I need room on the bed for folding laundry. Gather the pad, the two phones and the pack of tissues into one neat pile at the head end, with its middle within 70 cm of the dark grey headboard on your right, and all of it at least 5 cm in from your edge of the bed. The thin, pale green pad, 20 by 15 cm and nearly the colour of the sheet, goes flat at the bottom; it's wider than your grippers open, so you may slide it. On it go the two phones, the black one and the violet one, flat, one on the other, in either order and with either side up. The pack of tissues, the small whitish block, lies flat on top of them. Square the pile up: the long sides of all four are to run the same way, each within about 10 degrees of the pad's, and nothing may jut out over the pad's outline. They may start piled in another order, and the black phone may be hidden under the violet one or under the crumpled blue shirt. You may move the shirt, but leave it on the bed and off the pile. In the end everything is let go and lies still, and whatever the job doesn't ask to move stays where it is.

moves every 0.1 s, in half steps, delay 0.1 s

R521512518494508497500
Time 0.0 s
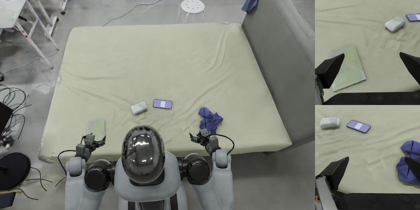C561 R565792358472559576594501534099e577745214 L400792351515557581598500481099e410749203

R540524536490514496500
R560532562484520496500
R576544574482526496500e649474591
R586548584480528495500
R594566576470530493500e678412644
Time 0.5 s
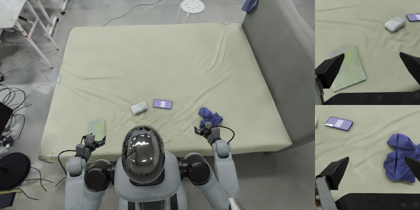C561 R579799372487568572599502516099e592747227 L400792351515557581598500481099e410749203

R597564578472530495500e633434656
R595558583474530495500
R593570577477528497500
R587578574477526500500e544468641
R565592550483522500500e528474611
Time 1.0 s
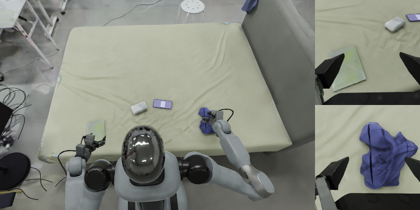C561 R601815392505583555599501489099e620736262 L400792351515557581598500481099e410749203

R553592532490514496500
R518586504492506500500
R509560503e497508523
R503526503e506490517
R503512497
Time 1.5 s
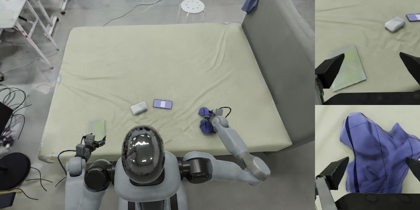C561 R609833398511586549598499480099e622737278 L400792351515557581598500481099e410749203

R499506496
R499504496
R499504496
R499504496
R499504496
R497504497
R497504497
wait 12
R500498500500500500460
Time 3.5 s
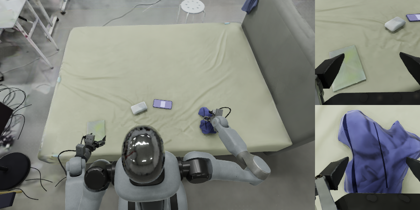C561 R610834398511587549598499480100e622736279 L400792351515557581598500481099e410749203

R500498500500500500460
R499498501501500501460e511468514
R499500499500500500460e516460518
R501508490496498499460
R504514484496500499460
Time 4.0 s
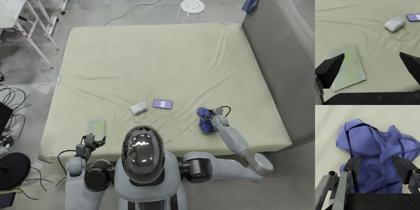C561 R608831400510585551598501480051e624731281 L400792351515557581598500481099e410749203

R513516482494500497460
R514514483494500497460e504486504
R515514484496500496460e504488504
R515514484496502496460
R515514484496502496490
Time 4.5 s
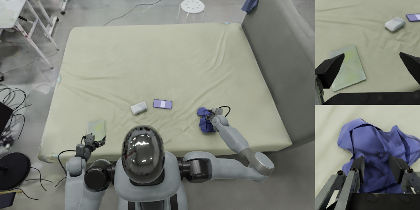C561 R607831400509586551598502481043e625729282 L400792351515557581598500481099e410749203

R514514486
R514514486
R514514486
R514514486
R514514486
R514514486
R514514486
R514514486
R514514486
R514514486
R514494486
R514472486
R511434491
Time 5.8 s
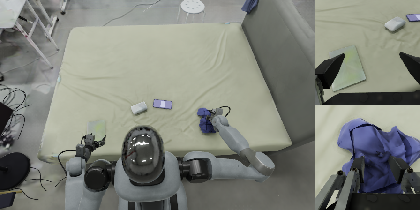C561 R608830397510587548598500480043e625721283 L400792351515557581598500481099e410749203

R509396506e521378518
R528368520506498497490e515300548
R547366515504498496490
R592404509503502491490
R622446502501504493463
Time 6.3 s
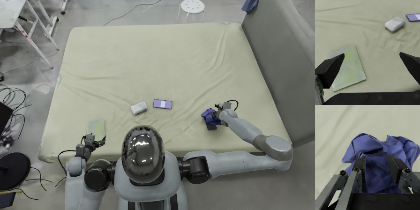C561 R614806397509587549598502479030e627689290 L400792351515557581598500481099e410749203

R644476502503508494480
R650482510506508494486
R649488509504506496487
R650488507504506496487
R653486510506508494490
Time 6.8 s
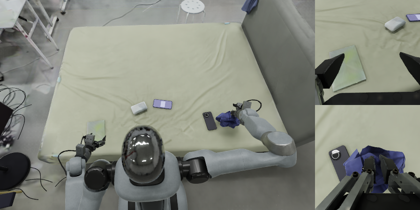C561 R646804396511587549597501475013e625681291 L400792351515557581598500481099e410749203

R651488509504508493490
R646504512504508496490
R639520513506508497490
R606546512507510499490e495718462
R575562523511510500490e477676506
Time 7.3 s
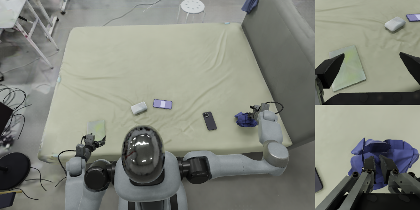C561 R679811394516587547596498472013e628705287 L400792351515557581598500481099e410749203

R538558524510508501490e479596527
R520542511
R507526499
R504512496
R507502496
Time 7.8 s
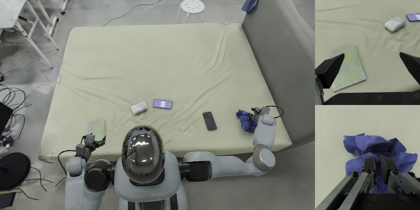C561 R685822398517584551595500468013e625728288 L400792351515557581598500481099e410749203

R508502494
R508502494
R507502496
R507500496
R506500497
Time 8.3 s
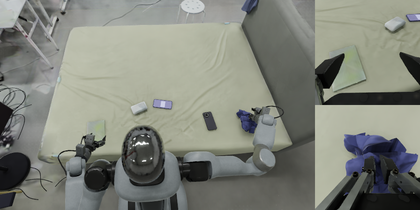C561 R685822397517584551595500468013e625728288 L400792351515557581598500481099e410749203

R504500499
hold
hold
hold
hold
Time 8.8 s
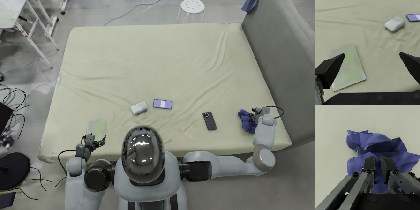C561 R686822397518585550595499468013e625728288 L400792351515557581598500481099e410749203

hold
R500496503
R501494504
R501494504
R500496503
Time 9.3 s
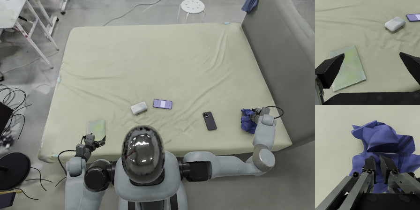C561 R686823396518585550595499468013e625728288 L400792351515557581598500481099e410749203

R500496503
R500496503
hold
hold
hold
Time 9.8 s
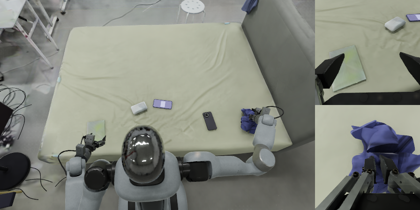C561 R686822397518585550595499468013e625728288 L400792351515557581598500481099e410749203

hold
hold
hold
hold
R500500500499500501540
R500500500499500501540
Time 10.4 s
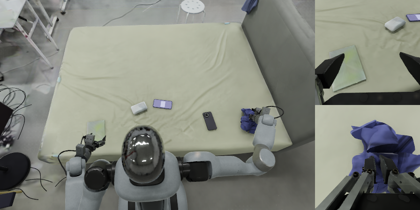C561 R686822397517585550595500468015e625728288 L400792351515557581598500481099e410749203

R503502497499500499540
R500506497499500499540
R499504499500500500540
R497500500500500500536
R499500499500500500521
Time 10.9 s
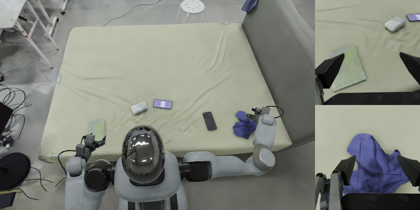C561 R686822397518585550595499468083e625728288 L400792351515557581598500481099e410749203

R500498500500500500509
hold
hold
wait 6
R492468500500498500500
R480436500499496501500
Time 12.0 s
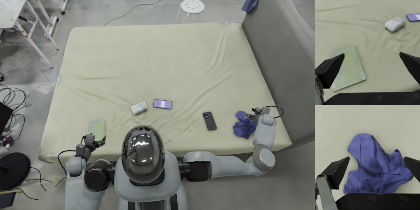C561 R685821396517585550595500468098e625724288 L400792351515557581598500481099e410749203

R435428501497486500500
R390446498494476500500
R357482491492470500500
R354510480486468497500
R358532462483470500500
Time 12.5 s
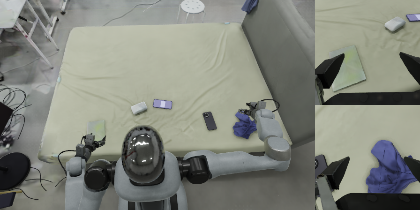C561 R664805399510585551598500482098e628692290 L400792351515557581598500481099e410749203

R356520479490474501500
R360522491493474501500
R357536491494472503500
R367558490494476503500
R371572491494478503500
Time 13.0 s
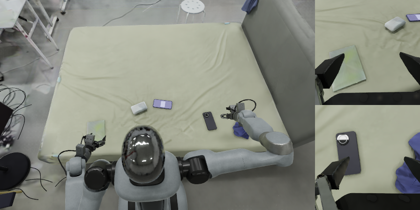C561 R631813394499589545600498506098e626687292 L400792351515557581598500481099e410749203

R395572495497482503500
R417562502499488504500e481476593
R451530513501496504500e476394633
R480514506e477356640
R493516493e477358629
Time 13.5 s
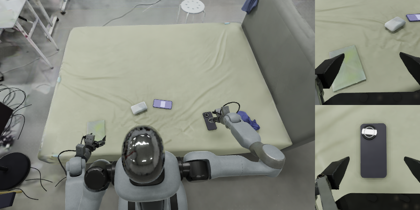C561 R611826394492590542598500517098e628709286 L400792351515557581598500481099e410749203

R500512492e477364620
R504506493e477368612
R504504493e477376606
R506504494e477382601
R504502496e478388596
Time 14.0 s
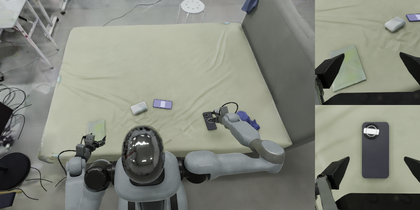C561 R610827393492591542598500518098e628705291 L400792351515557581598500481099e410749203

R504502496e478394594
R504498499e479400586
R513498496e481408577
R527492493e482418558
R541488490500502494500e488438533
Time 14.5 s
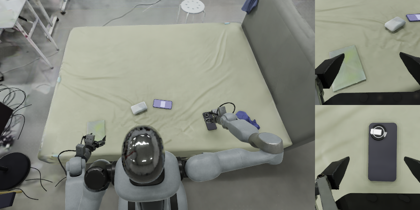C561 R606829394490591541598502519098e627699298 L400792351515557581598500481099e410749203

R535492490500502494500e494466511
R518496496
R507496501
R504496504
R503496503
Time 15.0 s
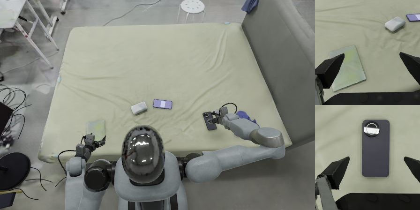C561 R610828393493591541598500519098e625692302 L400792351515557581598500481099e410749203

R504496501
R504496501
hold
hold
hold
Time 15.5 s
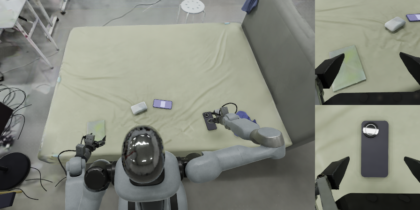C561 R611828393493591541598499519098e625692303 L400792351515557581598500481099e410749203

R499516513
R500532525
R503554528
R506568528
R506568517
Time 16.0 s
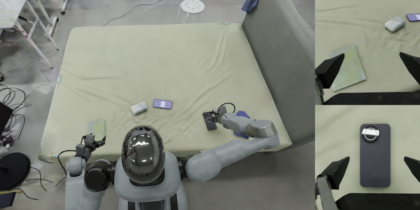C561 R610835398492590542598500518098e622693313 L400792351515557581598500481099e410749203

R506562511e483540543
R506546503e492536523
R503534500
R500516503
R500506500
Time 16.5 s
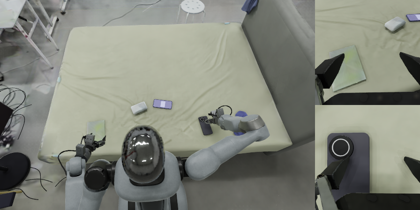C561 R611847400493591542598499518098e618700323 L400792351515557581598500481099e410749203

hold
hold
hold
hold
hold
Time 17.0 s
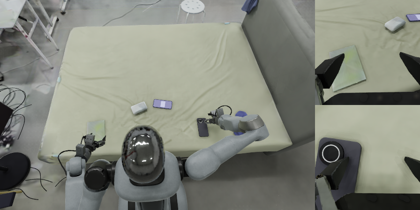C561 R611847400492591542598500519099e618700323 L400792351515557581598500481099e410749203

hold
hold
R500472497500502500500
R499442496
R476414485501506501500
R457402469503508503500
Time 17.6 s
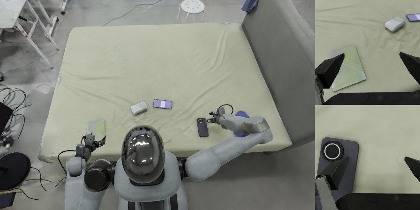C561 R612840398495591541599498516099e620698316 L400792351515557581598500481099e410749203

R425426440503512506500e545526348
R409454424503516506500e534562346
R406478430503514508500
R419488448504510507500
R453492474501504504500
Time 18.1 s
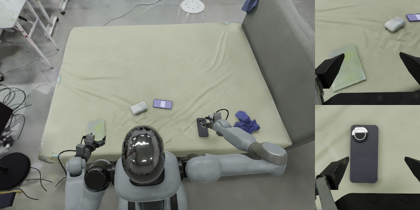C561 R599829381501591541600498503099e629703287 L400792351515557581598500481099e410749203

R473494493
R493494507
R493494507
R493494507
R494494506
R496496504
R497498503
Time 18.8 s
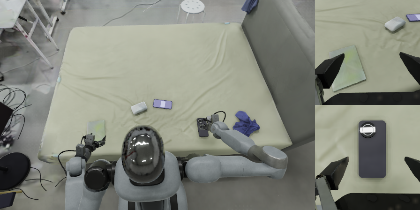C561 R595828379500591542600499502099e628704285 L400792351515557581598500481099e410749203

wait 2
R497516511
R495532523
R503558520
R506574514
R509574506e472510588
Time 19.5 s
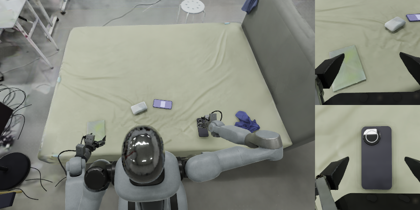C561 R592835385498590543600501502099e626697303 L400792351515557581598500481099e410749203

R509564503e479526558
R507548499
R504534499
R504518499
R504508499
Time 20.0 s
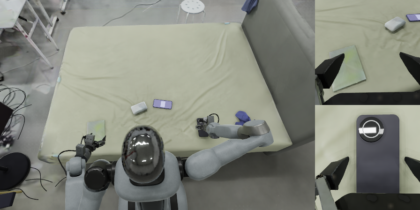C561 R593847386499591542600500503099e621700317 L400792351515557581598500481099e410749203

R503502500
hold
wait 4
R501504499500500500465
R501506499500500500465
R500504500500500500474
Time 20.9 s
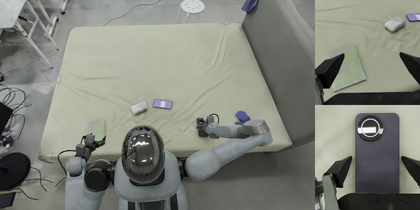C561 R593848385499591542600500503084e621700317 L400792351515557581598500481099e410749203

R500502500500500500486
R499502499500500500486
R499502499500500500486
R496472501500498500490
R492442503500496500490
R458428531503480500490
R424430552501466501490
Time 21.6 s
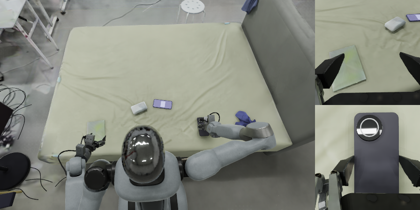C561 R592842386498591541600499506079e622698314 L400792351515557581598500481099e410749203

R400450570503456503490e483490537
R396472577504452501490e471500564
R395488576501452501490
R397496576501450499490
R400498579501450499490
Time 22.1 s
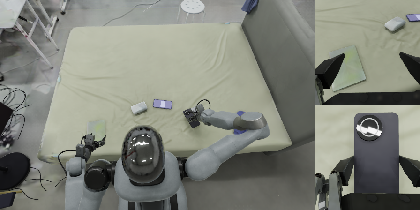C561 R566833402480591537589501546079e615696327 L400792351515557581598500481099e410749203

R400498579501452499490e438518580
R402496580503452497490e437524573
R399496580503452500490
R399496583503450500490
R403496584503452500490
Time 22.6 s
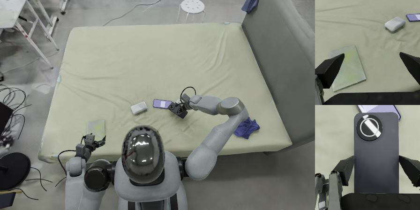C561 R538834419466591524558501582079e596700348 L400792351515557581598500481099e410749203

R405504586503452500490e397550564
R406510587504452499490e387568555
R423528576503464500490
R438540566503472500490
R479546541503486497490
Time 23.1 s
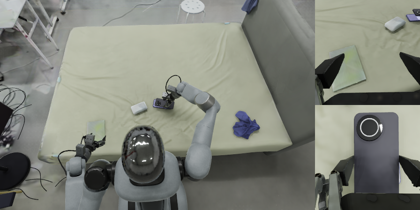C561 R512838436458590507519501598079e569713363 L400792351515557581598500481099e410749203

R502542527
R511520514
R503504506
R500496506
R500496506
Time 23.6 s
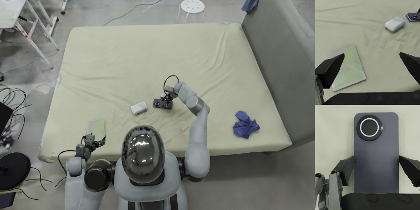C561 R511845439459591506515500599079e559723364 L400792351515557581598500481099e410749203

R499496504
R499496501
hold
R500496503
R501498504
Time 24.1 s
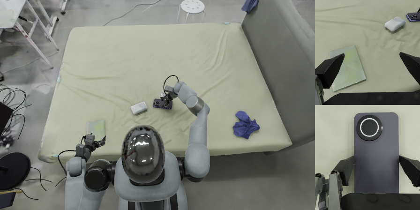C561 R511845439459591506515500599079e559723364 L400792351515557581598500481099e410749203

hold
hold
hold
hold
R500500500500498500520
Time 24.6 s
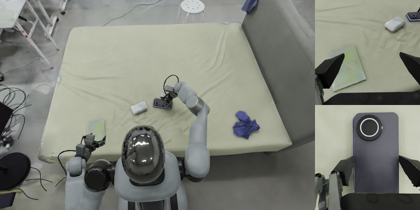C561 R511844440459591507515500599079e559723364 L400792351515557581598500481099e410749203

R500500500500498500520
R500502500500500500516
R499504496500500500505
R500504497
R501502496
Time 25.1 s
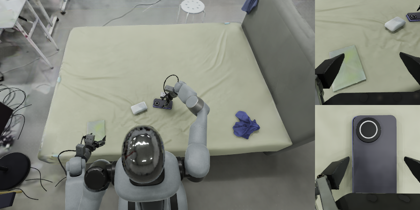C561 R511844440458591507515499599098e559723364 L400792351515557581598500481099e410749203

hold
hold
hold
R503514500
R506528500
R503522497
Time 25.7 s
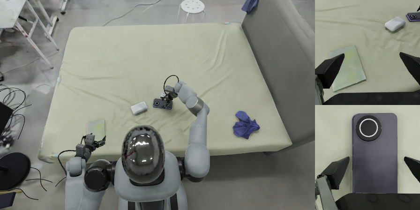C561 R511846440458591507515499599098e559724364 L400792351515557581598500481099e410749203

R500508500
hold
hold
hold
hold
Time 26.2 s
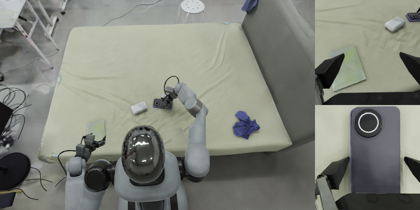C561 R512848440459591507515499599098e557726364 L400792351515557581598500481099e410749203

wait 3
R500500500500500500470
R500500500500500500470
R500500500500500500479
R500500500500500500486
R501500501500500500486
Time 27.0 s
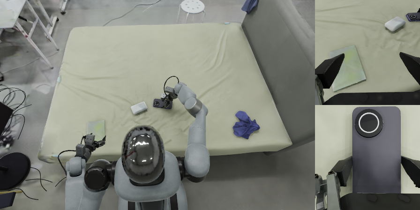C561 R512848440458591507515500599083e557726364 L400792351515557581598500481099e410749203

R501500501500500500486
hold
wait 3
R500480500500502500490
R500462500500504500490
R492458500500524500490
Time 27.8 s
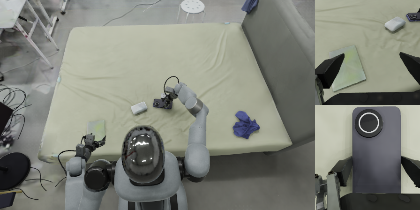C561 R512847439459591507516500599083e559725364 L400792351515557581598500481099e410749203

R486466500501544501490
R476480482499546504490
R470490479497546503490
R470492485497548503490e547510481
R472488489499548504490e542520480
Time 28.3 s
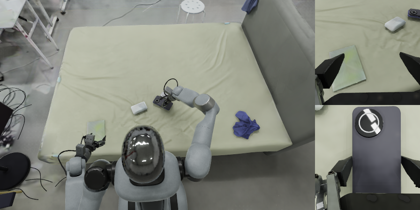C561 R512843440467591524554498584083e571716362 L400792351515557581598500481099e410749203

R472488489500550506490
R472492486500550503490
R469492486499548504490
R470492488500548506490
R477492492501550504490
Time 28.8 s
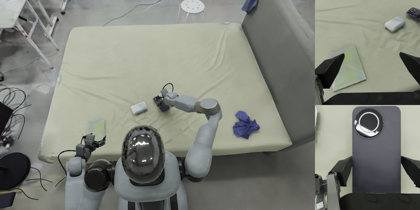C561 R508842438481591537587498548083e577723358 L400792351515557581598500481099e410749203

R476492490500550503490e480524503
R473492493500548503490e470524504
R472490495501548501490
R477494495501550501490
R477494497500550503490
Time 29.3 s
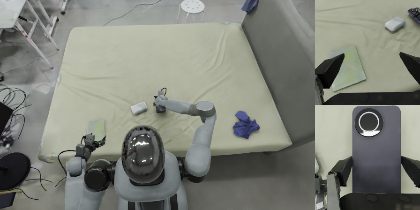C561 R506842435501591542600498502083e571731358 L400792351515557581598500481099e410749203

R482498499500550503490
R484504502503550503490e449548495
R487518502501530501490e462544490
R489530500500512503490
R499516507
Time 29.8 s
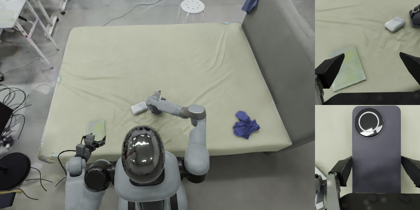C561 R502846434515591539594499466083e560740358 L400792351515557581598500481099e410749203

R500502508
R494492509
R493492507
R494492506
R494492506
R494494506
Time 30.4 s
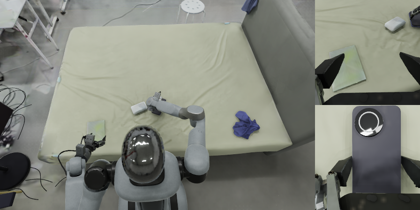C561 R503847434516591538593499464083e559741357 L400792351515557581598500481099e410749203

R497494506
R499496504
hold
hold
hold
R500500500500498500516 L480522509487494499500
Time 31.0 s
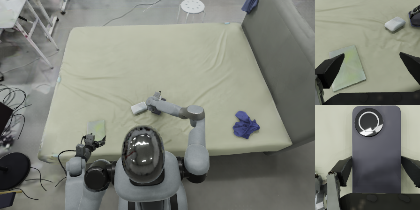C561 R502847434515591539593500464083e559741358 L400792351515557581598500481099e407748204

R500500500500498500516 L459544519476488499500
R500502497499500499513 L438562532466484497500e341464568
R503506494499500499505 L428576533460482495500e265380600
R504476493 L415596526452484498500e275360635
R506446491 L411602525449482495500e329382660
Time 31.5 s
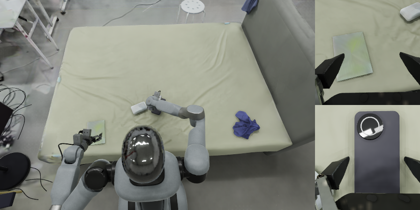C561 R502845435515591539594499465098e560740358 L388805358510575565600492494099e378739221

R515410487503492500500 L405594528452482495500
R525392477503484500500 L407588529455484492500
R548404454503476500500e611462469 L413576526463486492500e435380680
R558416442504470501500e624466451 L413562526469486495500e465338707
R573442426501468501500 L446540506480492500500
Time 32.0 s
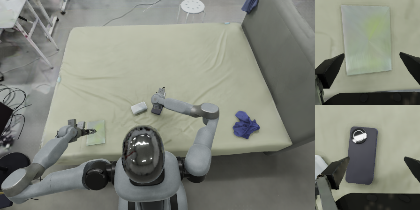C561 R512824429511590543597499476098e579730354 L371826366513593533598482512099e349712262

R574450424503464500500 L462516496493498507500
R583458422503462500500 L496508490
R583462419503462500500e615462389
R587462420503464500500e604460375 Le503482514
R581462420503466503500 Le502476518
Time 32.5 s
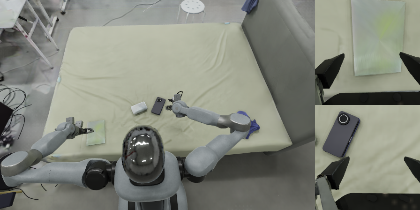C561 R534812411496588547600499509098e611719330 L365830366511595528598484515099e348701277

R584462423503466500500
R586462424503466500500
R569470439501474501500
R558478453500482500500 Le506470525
R525488474500490500500 Le506470525
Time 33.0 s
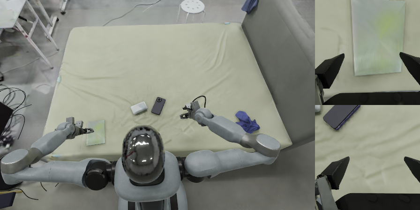C561 R554803394482587546593500537098e627707298 L366830366511595528598484515099e348698279

R511498491 L494498500
R497502497
hold
hold
hold
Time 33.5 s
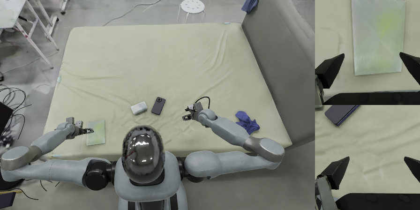C561 R556802392481587546592500540098e628706293 L365830366511596527598485515099e348696282

hold
hold
hold
L496518521
L492534540
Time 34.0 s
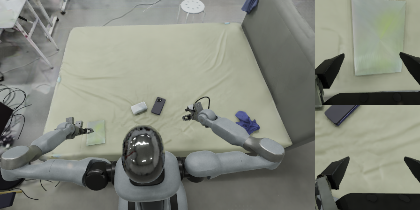C561 R556802392481587546592500540098e628706293 L365831367511595528598484515099e349695284

L488558538
L486576526
L489568509
L490552501
L494526500
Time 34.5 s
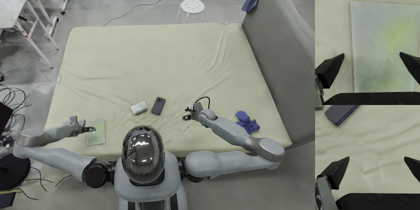C561 R556802392481587546592500540098e628706293 L364844374511595528598484515099e353697305

L499508499
hold
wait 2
L516504501
L528508503
L548506502500504500500
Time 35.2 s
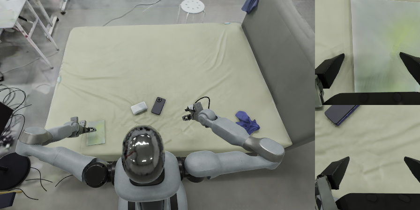C561 R556802392481587546592499540098e628706293 L364847375511595528598485515099e354698307

L558502504
L569502504
L581502504499504496500
L585502499499506496500
L500500500500500500500
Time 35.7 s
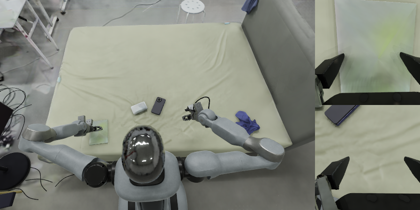C561 R556802392481587546592499540098e628706293 L376847377510595529598486514099e356698311

L500500500500500500500
L503508494
L504502499
L496500499
hold
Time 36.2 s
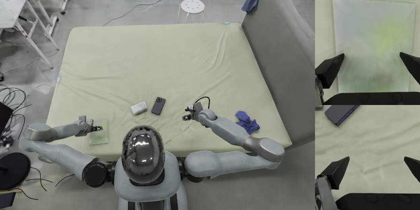C561 R556802392481587546592499540098e628706293 L376847377510595529598486514099e356698312

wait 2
L497488497
L494476497
L474480492499502499500
L456492485497504497500
L460514489
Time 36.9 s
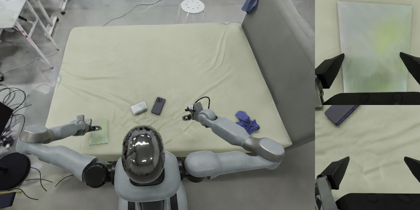C561 R556802392481587546592499540098e628706293 L374844376511595528598485513099e355696309

L479526499
L497522500
L497514503
L501506504
hold
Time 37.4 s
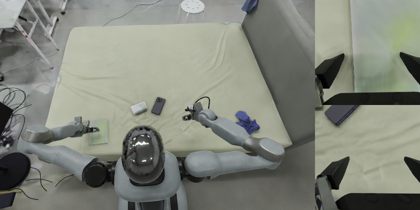C561 R556802392481587546592499540098e628706293 L369848375511596527598485513099e355698310

hold
hold
L514500506
L528500508
L547500507
L557500505
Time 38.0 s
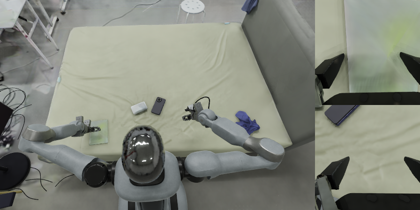C561 R556802392481587546592499540098e628706293 L373848376511595528598485513099e356698311

L567500504500504497500
L571500502
L566502501
L569502501500504500500
L569500501
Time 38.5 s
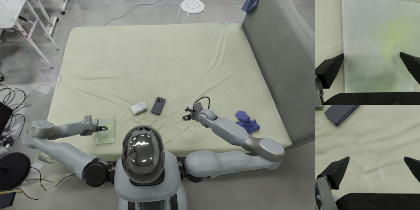C561 R556802392481587546592499540098e628706293 L388848378511595528598485512099e358699317

L569500501499504499500e509512517
L568500499e509514517
L568500499
L568500499499504499500
L568500499
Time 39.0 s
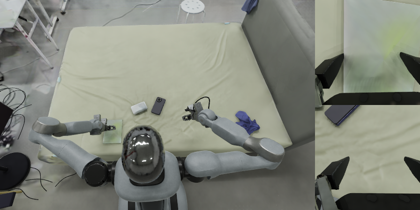C561 R556802392481587546592499540098e628706293 L406848379512595527598485509099e362701323

L566500501500504500500
L568500499
L566500498
L566502498499504499500
L566502498
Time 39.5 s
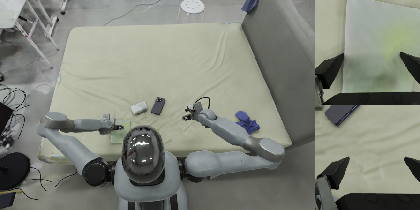C561 R556802392481587546592499540098e628706293 L420848380512595527599485508099e367703331

L565500499e520518522
L566500498501504499500e521518524
L566500498
L565500497
L565500497500504500500
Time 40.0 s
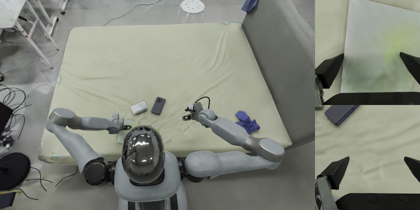C561 R556802392481587546592499540098e628706293 L436848380513595527599485505099e374707338

L565500497
L565500497
L565500497499502499500
L564500498
L561500501500504500500e548504534
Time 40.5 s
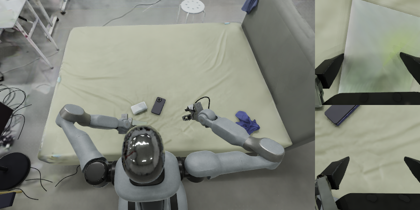C561 R556802392481587546592499540098e628706293 L453848380514595526599484504099e383710346

L564500501e551502534
L561500501
L559500502500502500500
L561500498
L559500500500502500500
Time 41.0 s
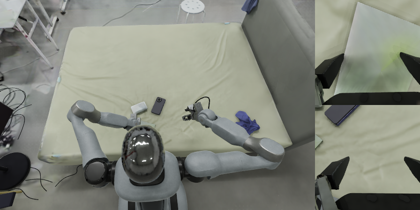C561 R556802392481587546592499540098e628706293 L469848380515595526599484501099e395713353

L562500499
L562500499500502500500
L557500500
L550500501500502500500
L523494500
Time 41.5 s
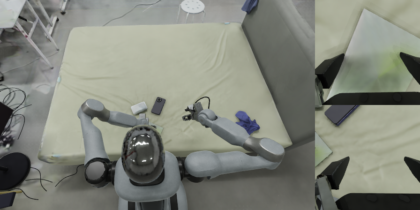C561 R556802392481587546592499540098e628706293 L484848379515595525599484499099e405716357

L497486500e486502494
L477462500e463482489
L476438499
L477424500
L475424500
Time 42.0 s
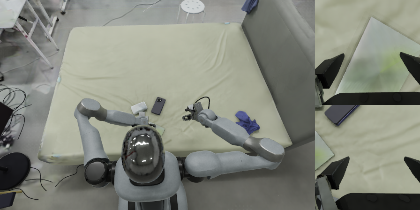C561 R556802392481587546592499540098e628706293 L482839380515596525599485500099e401712356

L483456497e467480485
L497486497e484502493
L501502493
hold
hold
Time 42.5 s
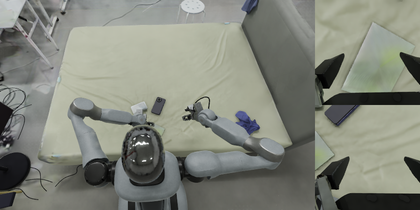C561 R556802392481587546592499540098e628706293 L479831380515595526599484499099e395707353

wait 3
L486498523507516501500
L471494547514532503500
L454494564517536506500
L452492568518538504500
L452492568518540501500
L450494568518540501500
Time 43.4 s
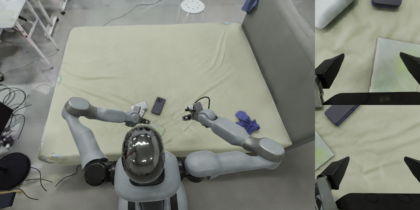C561 R556802392481587546592499540098e628706293 L472830392523592532593488466099e391701351

L448494570518540498500
L448494570517540497500
L445494573517538497500
L448492573518538496500e479502485
L447492574518540493500e482512487
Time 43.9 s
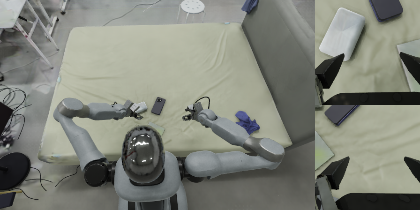C561 R556802392481587546592499540098e628706293 L462828408540585534572494430099e385697347

L447494574517540491500
L445496573515538493500
L445496573514536491500
L465500547508518494500
L478502526
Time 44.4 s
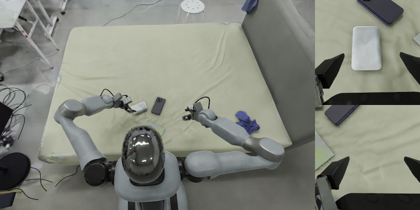C561 R556802392481587546592499540098e628706293 L451827424558577527542500409099e384702346

L500498503
hold
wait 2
L520510508
L537524514
L548546517
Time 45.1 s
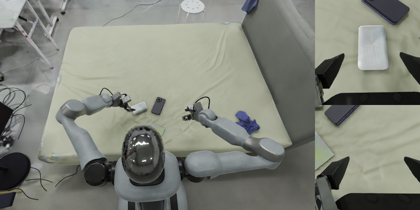C561 R556802392481587546592499540098e628706293 L453828425559576527542500409099e386705348

L545560519
L531566514
L517564511
L501550510
L499536507
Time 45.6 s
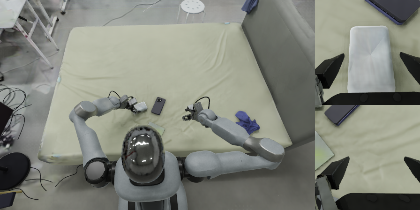C561 R556802392481587546592499540098e628706293 L462843428559576527542499409099e396717353

L496516507
L497506503e511498506
Le509492506
hold
L497498503
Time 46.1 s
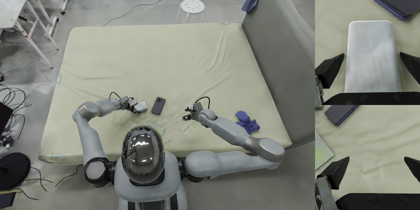C561 R556802392481587546592499540098e628706293 L463846428559576527542499409099e398719353

hold
L499498501501500501467
L497500500500500503467
L500502497499500501476
L501502499500500500491
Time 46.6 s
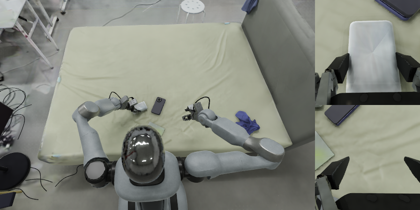C561 R556802392481587546592499540098e628706293 L462845429558576527542500409074e398719354

L501502499500500500494
L500502497500500500495
L500502497500500500495
L500502500500500500505
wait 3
L501476499
L504450499500498500500
L528424508500484500500
L554414514501472499500
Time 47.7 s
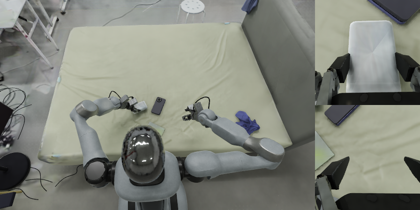C561 R556802392481587546592499540098e628706293 L462840429557577529545500411072e397714354

L591434505500466497500
L600460503500460497500
L607482499500458497500
L606490503500456497500
L603504503497458497500
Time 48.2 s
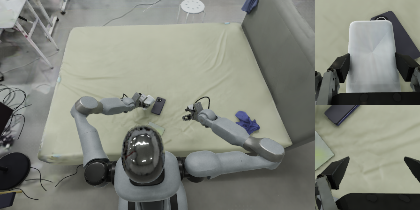C561 R556802392481587546592499540098e628706293 L482829433541576550576501435072e402709356

L602508508499458499500
L581528512501462499500
L567542512501468499500
L528546511500480500500
L513532513501494499500
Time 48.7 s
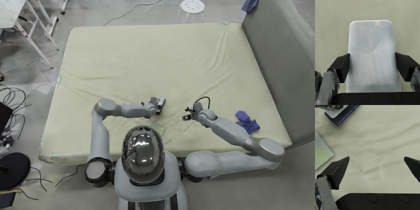C561 R556802392481587546592499540098e628706293 L503837433523577559593501462072e421722360

L493514516
L497500509
L499496504
L499496504
L499496504
L500496503
L500498503
L500498503
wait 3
L500498503500500500527
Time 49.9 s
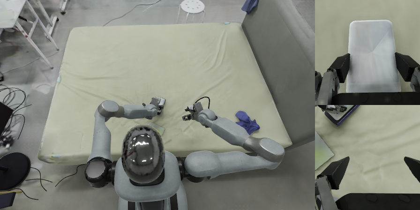C561 R556802392481587546592499540098e628706293 L504840435523577560593500464072e424726360

L500498503500500500527
L499500501500500500519
L501502499500500500506
L501500499
L500500500
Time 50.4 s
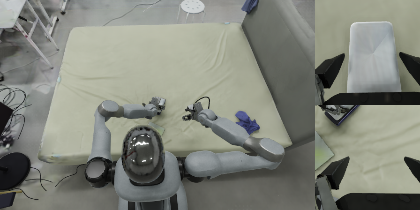C561 R556802392481587546592499540098e628706293 L504840435523577560593500464098e423724360

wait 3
L496470496
L490438493
L460416478
L433418457500500497500
L410440440
L409458430497500500500
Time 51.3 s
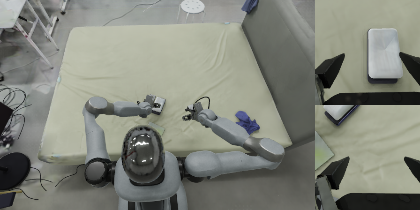C561 R556802392481587546592499540098e628706294 L491824431522576561594500466098e409713358

R467510488499506499500 L400472427
R436522474497514494500 L400472430500500500500
R392536453491516494500 L398474430
R377542446490520493500 L400476427499498499500
R369544445490520493500 L399474432e400476416
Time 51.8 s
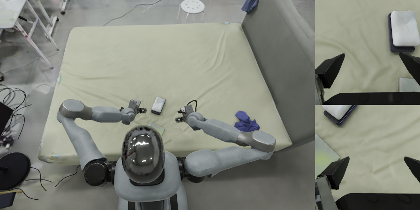C561 R543807387491589545596496527098e623712308 L463816415520576562595501468098e383702345

R371546443489520492500 L399474432e402480403
R375546444489522492500 L399474432497498500500
R377546449489522494500 L400472433
R378546450489524494500 L400472433
R379544454487524493500 L396474434499498499500
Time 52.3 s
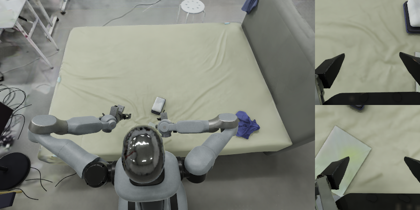C561 R511818373507593537599490506098e595730343 L435809400519576562595501469098e360696318

R378544453487524493500 L400474436
R388540468493524490500e314458589 L400472439499496499500
R405538474494522492500 L419476451
R419534479494520494500 L440480464e489566357
R457520489496512496500e434498508 L470488482
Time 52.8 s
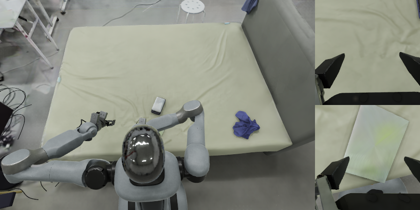C561 R481828361518595524598485485098e554731363 L410803385518577561596501471098e348701279

R489508500e477490506 L493496496
R504500507 L506498500
L504500499
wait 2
R493522516500496500500
R488546533500490500500
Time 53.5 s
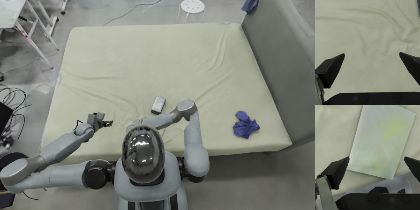C561 R478830361520595523597484483098e547732363 L407802383518577561596500471098e348706271

R493568533500490500500
R496578527500494500500e484526490
R499566513e483522492
R503548506
R503526500
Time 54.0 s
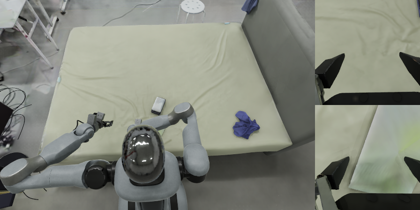C561 R475845367518595524598485489098e544736362 L407802383518577561596500471098e348706271

R503510500
hold
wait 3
R513502493
R524502487
R539502477499492499500
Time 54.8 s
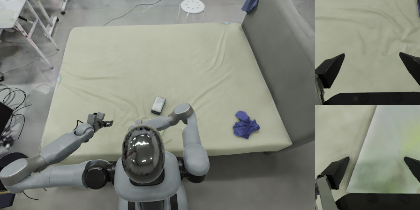C561 R477848367518595524598484489098e545737361 L407802383518577561596500471098e348706271

R544500473500484500500
R551498471500480500500
R555498470499480499500
R556498474499480499500
R558500478499480499500
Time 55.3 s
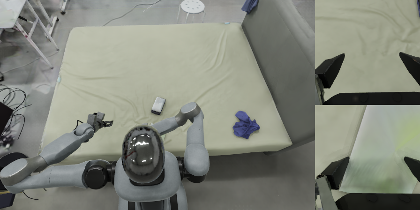C561 R488848361514595526599485503098e555734361 L407802383518577561596500471098e348706271

R562500483500480497500
R562498485501480499500
R561498490500482500500
R564500492499482499500
R562498499499482499500
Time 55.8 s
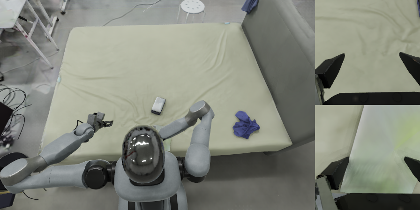C561 R502848358509595529597484521098e568728360 L407802383518577561596500471098e348706271

R564498501499482499500
R557498505500484497500
R554500505500486497500
R530500504500492500500e532488487
R517500500e518500490
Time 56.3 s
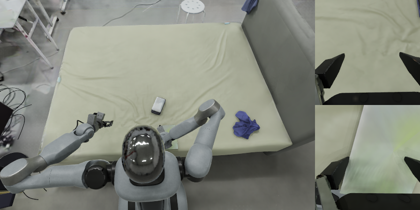C561 R515848359505595530592484535098e579720358 L407802383518577561596500471098e348706271

hold
hold
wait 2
R514498506
R527498513
R544500521
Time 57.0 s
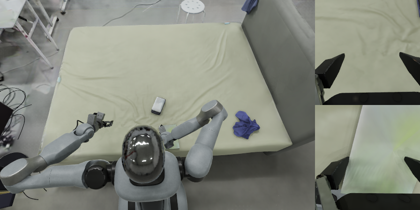C561 R517848359505595529592485535098e583719356 L407802383518577561596500471098e348706271

R554500525
R564500529
R567500532501504499500e555484464
R568500533e556486460
R565500533
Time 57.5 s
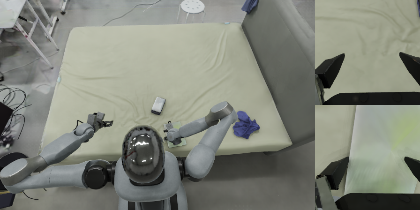C561 R531848365505595529592484535098e594714350 L407802383518577561596500471098e348706271

R567498535
R570498535501504499500
R570500535
R567500535e539490460
R568498536501504499500e538494459
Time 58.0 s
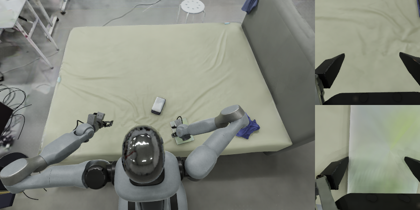C561 R547848372505596529593485534098e604709342 L407802383518577561596500471098e348706271

R565500536
R567498538
R570498538
R570500538500504497500
R570500538e524500467
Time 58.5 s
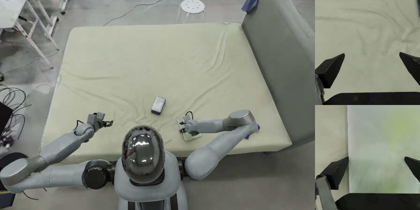C561 R562848380505596529593485533099e611706333 L407802383518577561596500471098e348706271

R571498539e524502464
R568498536503506500500
R565498536
R568498539
R570498538
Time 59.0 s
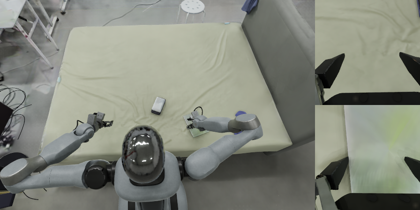C561 R578848388506596529594485531099e615706327 L407802383518577561596500471098e348706271

R571498539500504497500
R571498539
R570498540
R568498539501504499500
R570498538e501506496
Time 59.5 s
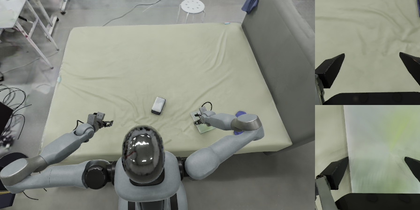C561 R593848397506596529594485530099e616705326 L407802383518577561596500471098e348706271

R561496535e501506499
R551498528
R527492515
R504486504
R484460496
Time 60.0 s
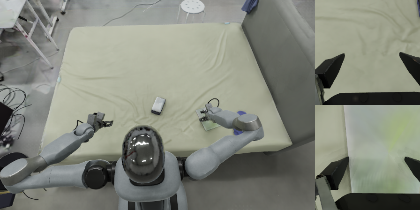C561 R604847403508595529595484528099e617705325 L407802383518577561596500471098e348706271

R476436493
R467426496
R463424495
R473454499
R486482503
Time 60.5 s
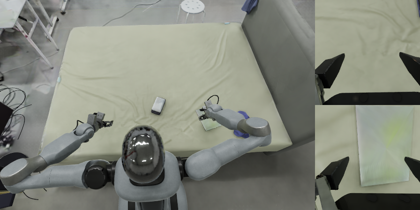C561 R599832400508595529594483528099e620700318 L407802383518577561596500471098e348706271

hold
Re497492506
Re497492506
hold
hold
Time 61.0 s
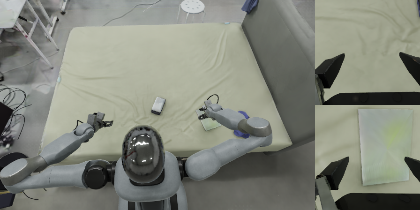C561 R598831400508595529595484528099e620699318 L407802383518577561596500471098e348706271

hold
R465496510503506503500
R432490518504512504500
R391486528507516507500
R373484532507520507500
R363484531507518507500
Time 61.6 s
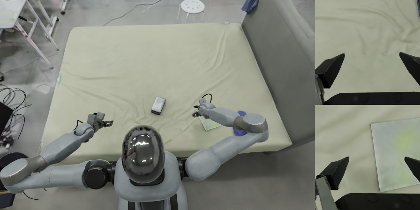C561 R583829405508594532598486516099e617699324 L407802383518577561596500471098e348706271

R364484532510518507500
R369488531510520507500
R366490531507520507500e445542564
R366492534509520506500e438552563
R365492535510522507500
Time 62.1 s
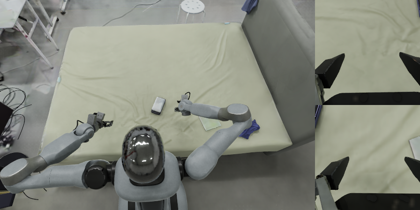C561 R549825414510592538600491495099e603705342 L407802383518577561596500471098e348706271

R366494534511522506500
R372494536510522504500
R372498534510522504500e401564552
R373498538511524503500e394570542
R386504528509522503500
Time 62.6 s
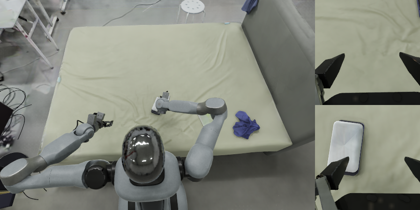C561 R515823423515588545597497474099e581717357 L407802383518577561596500471098e348706271

R403502528509518503500
R455502517504510501500
R492502506
R510502504
R504502501
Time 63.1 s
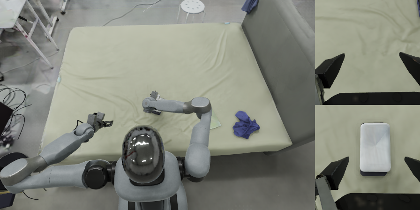C561 R499823427517587547594500465099e565724363 L407802383518577561596500471098e348706271

hold
hold
hold
R507518515
R512536534
R517562542
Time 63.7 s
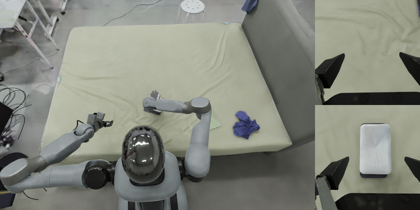C561 R500826429517587547594500465099e564725362 L407802383518577561596500471098e348706271

R517578542
R514584523
R511580511e477560483
R504560504e484554482
R501544499
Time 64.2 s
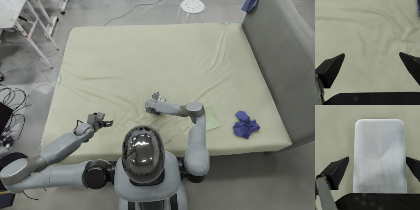C561 R502844435518587547594499465099e558735360 L407802383518577561596500471098e348706271

R497518503
R499506501
hold
hold
hold
R499498501500500500469
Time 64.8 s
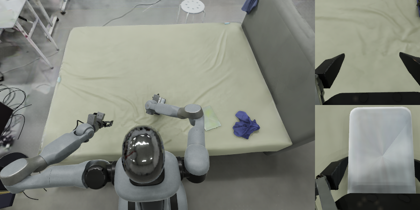C561 R503848435518587547594499465099e557739359 L407802383518577561596500471098e348706271

R499498501500500500469
R499500501500500500478
R499500501500500500486
R500500500500500500486
R500500500500500500486
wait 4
R501482499
R506464497
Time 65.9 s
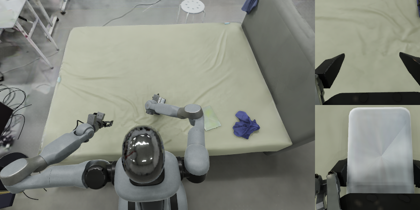C561 R503848435518587546594499465083e560738358 L407802383518577561596500471098e348706271

R532454495501492501490
R559452494503488500490
R599472482501484499490e616480465
R609488472500478500490e627486448
R620496464500478503490
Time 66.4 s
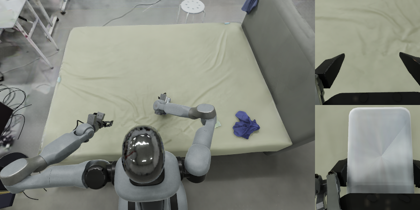C561 R518841432514587548597499475083e576733354 L407802383518577561596500471098e348706271

R617494464501478501490
R620494464500478500490
R620492469500478500490e598472417
R624490471501478499490e591476410
R624492471501480501490
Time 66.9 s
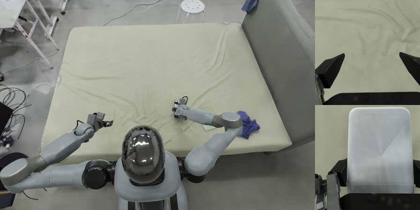C561 R550841422503587549600499496083e605725336 L407802383518577561596500471098e348706271

R621494471501480501490
R628494469501480499490
R631494472501480499490
R633492473501480499490e539480423
R631492475501482499490e532486430
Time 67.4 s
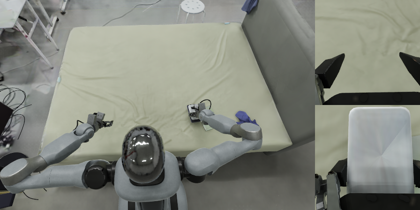C561 R580841413491587548598500518083e620717317 L407802383518577561596500471098e348706271

R629494478503484500490
R607500485503486500490
R592510487501490499490
R555522492
R530526501
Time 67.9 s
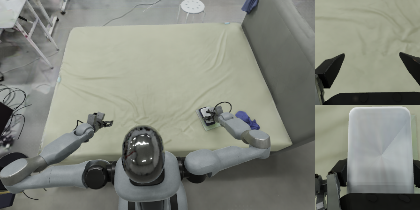C561 R606843407484587547595500532083e624714307 L407802383518577561596500471098e348706271

R507516504
R500502506
R503494506
R501494507
R501494507
R501494507
R501496507
R501496504
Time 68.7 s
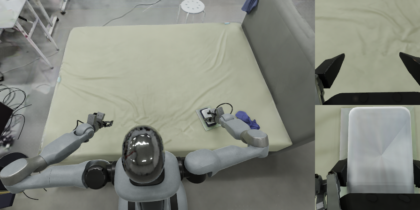C561 R608846406484587547595500532083e623716308 L407802383518577561596500471098e348706271

R501496504
R500496503
hold
hold
hold
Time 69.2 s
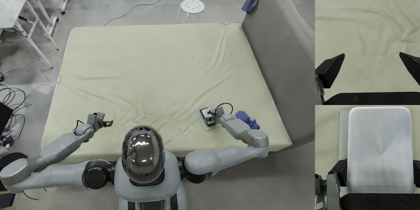C561 R608846407484587547595500532083e623716308 L407802383518577561596500471098e348706271

hold
R500500500500498500516
R500500500500498500516
R501502499500500500513
R503508491499500499505
R503508491
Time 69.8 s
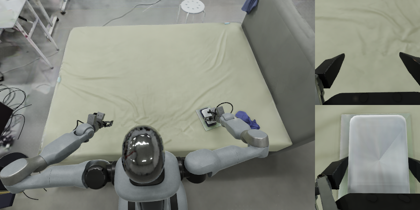C561 R608845408484586548595500532097e623716308 L407802383518577561596500471098e348706271

R500506492
R499504496
R499502499
R499502499
R500474497
R500446497
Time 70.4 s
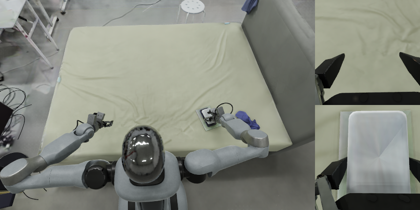C561 R608845407484587547595500532098e624715306 L407802383518577561596500471098e348706271

R504410493
R503390483
R507390465
R508394455
R514406440
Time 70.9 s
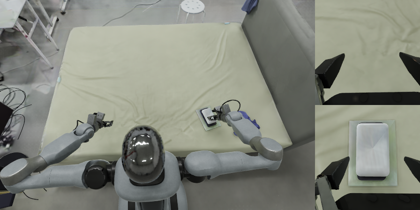C561 R612823399485587547595499532098e628705291 L407802383518577561596500471098e348706271

R516412438
R512434445
R508448460e492466448
R501472482e496474479
R500490497
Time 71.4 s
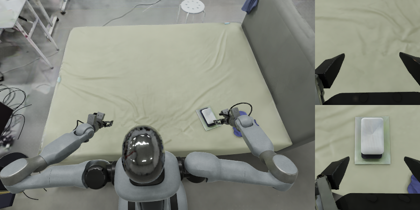C561 R616806385485587547595499532098e628697271 L407802383518577561596500471098e348706271

R494498503
R497496503
R497496503
R499498504
hold
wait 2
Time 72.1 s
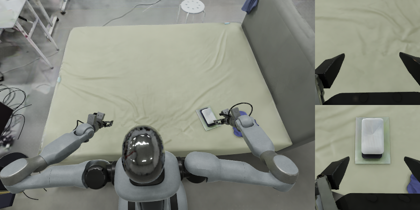C561 R615806385484587547595499532098e628696270 L407802383518577561596500471098e348706271

hold
hold
hold
hold
hold
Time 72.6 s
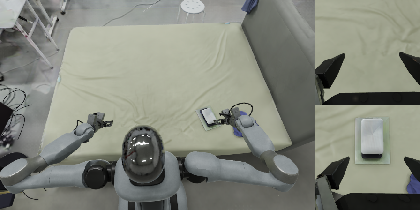C561 R616806385484587547595499532098e628696270 L407802383518577561596500471098e348706271

hold
hold
hold
hold
hold
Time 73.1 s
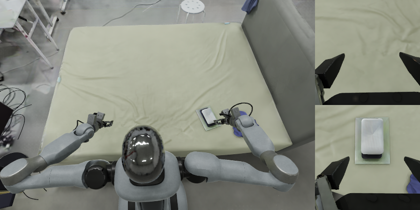C561 R616806385484587547595499532098e628696270 L407802383518577561596500471098e348706271

done
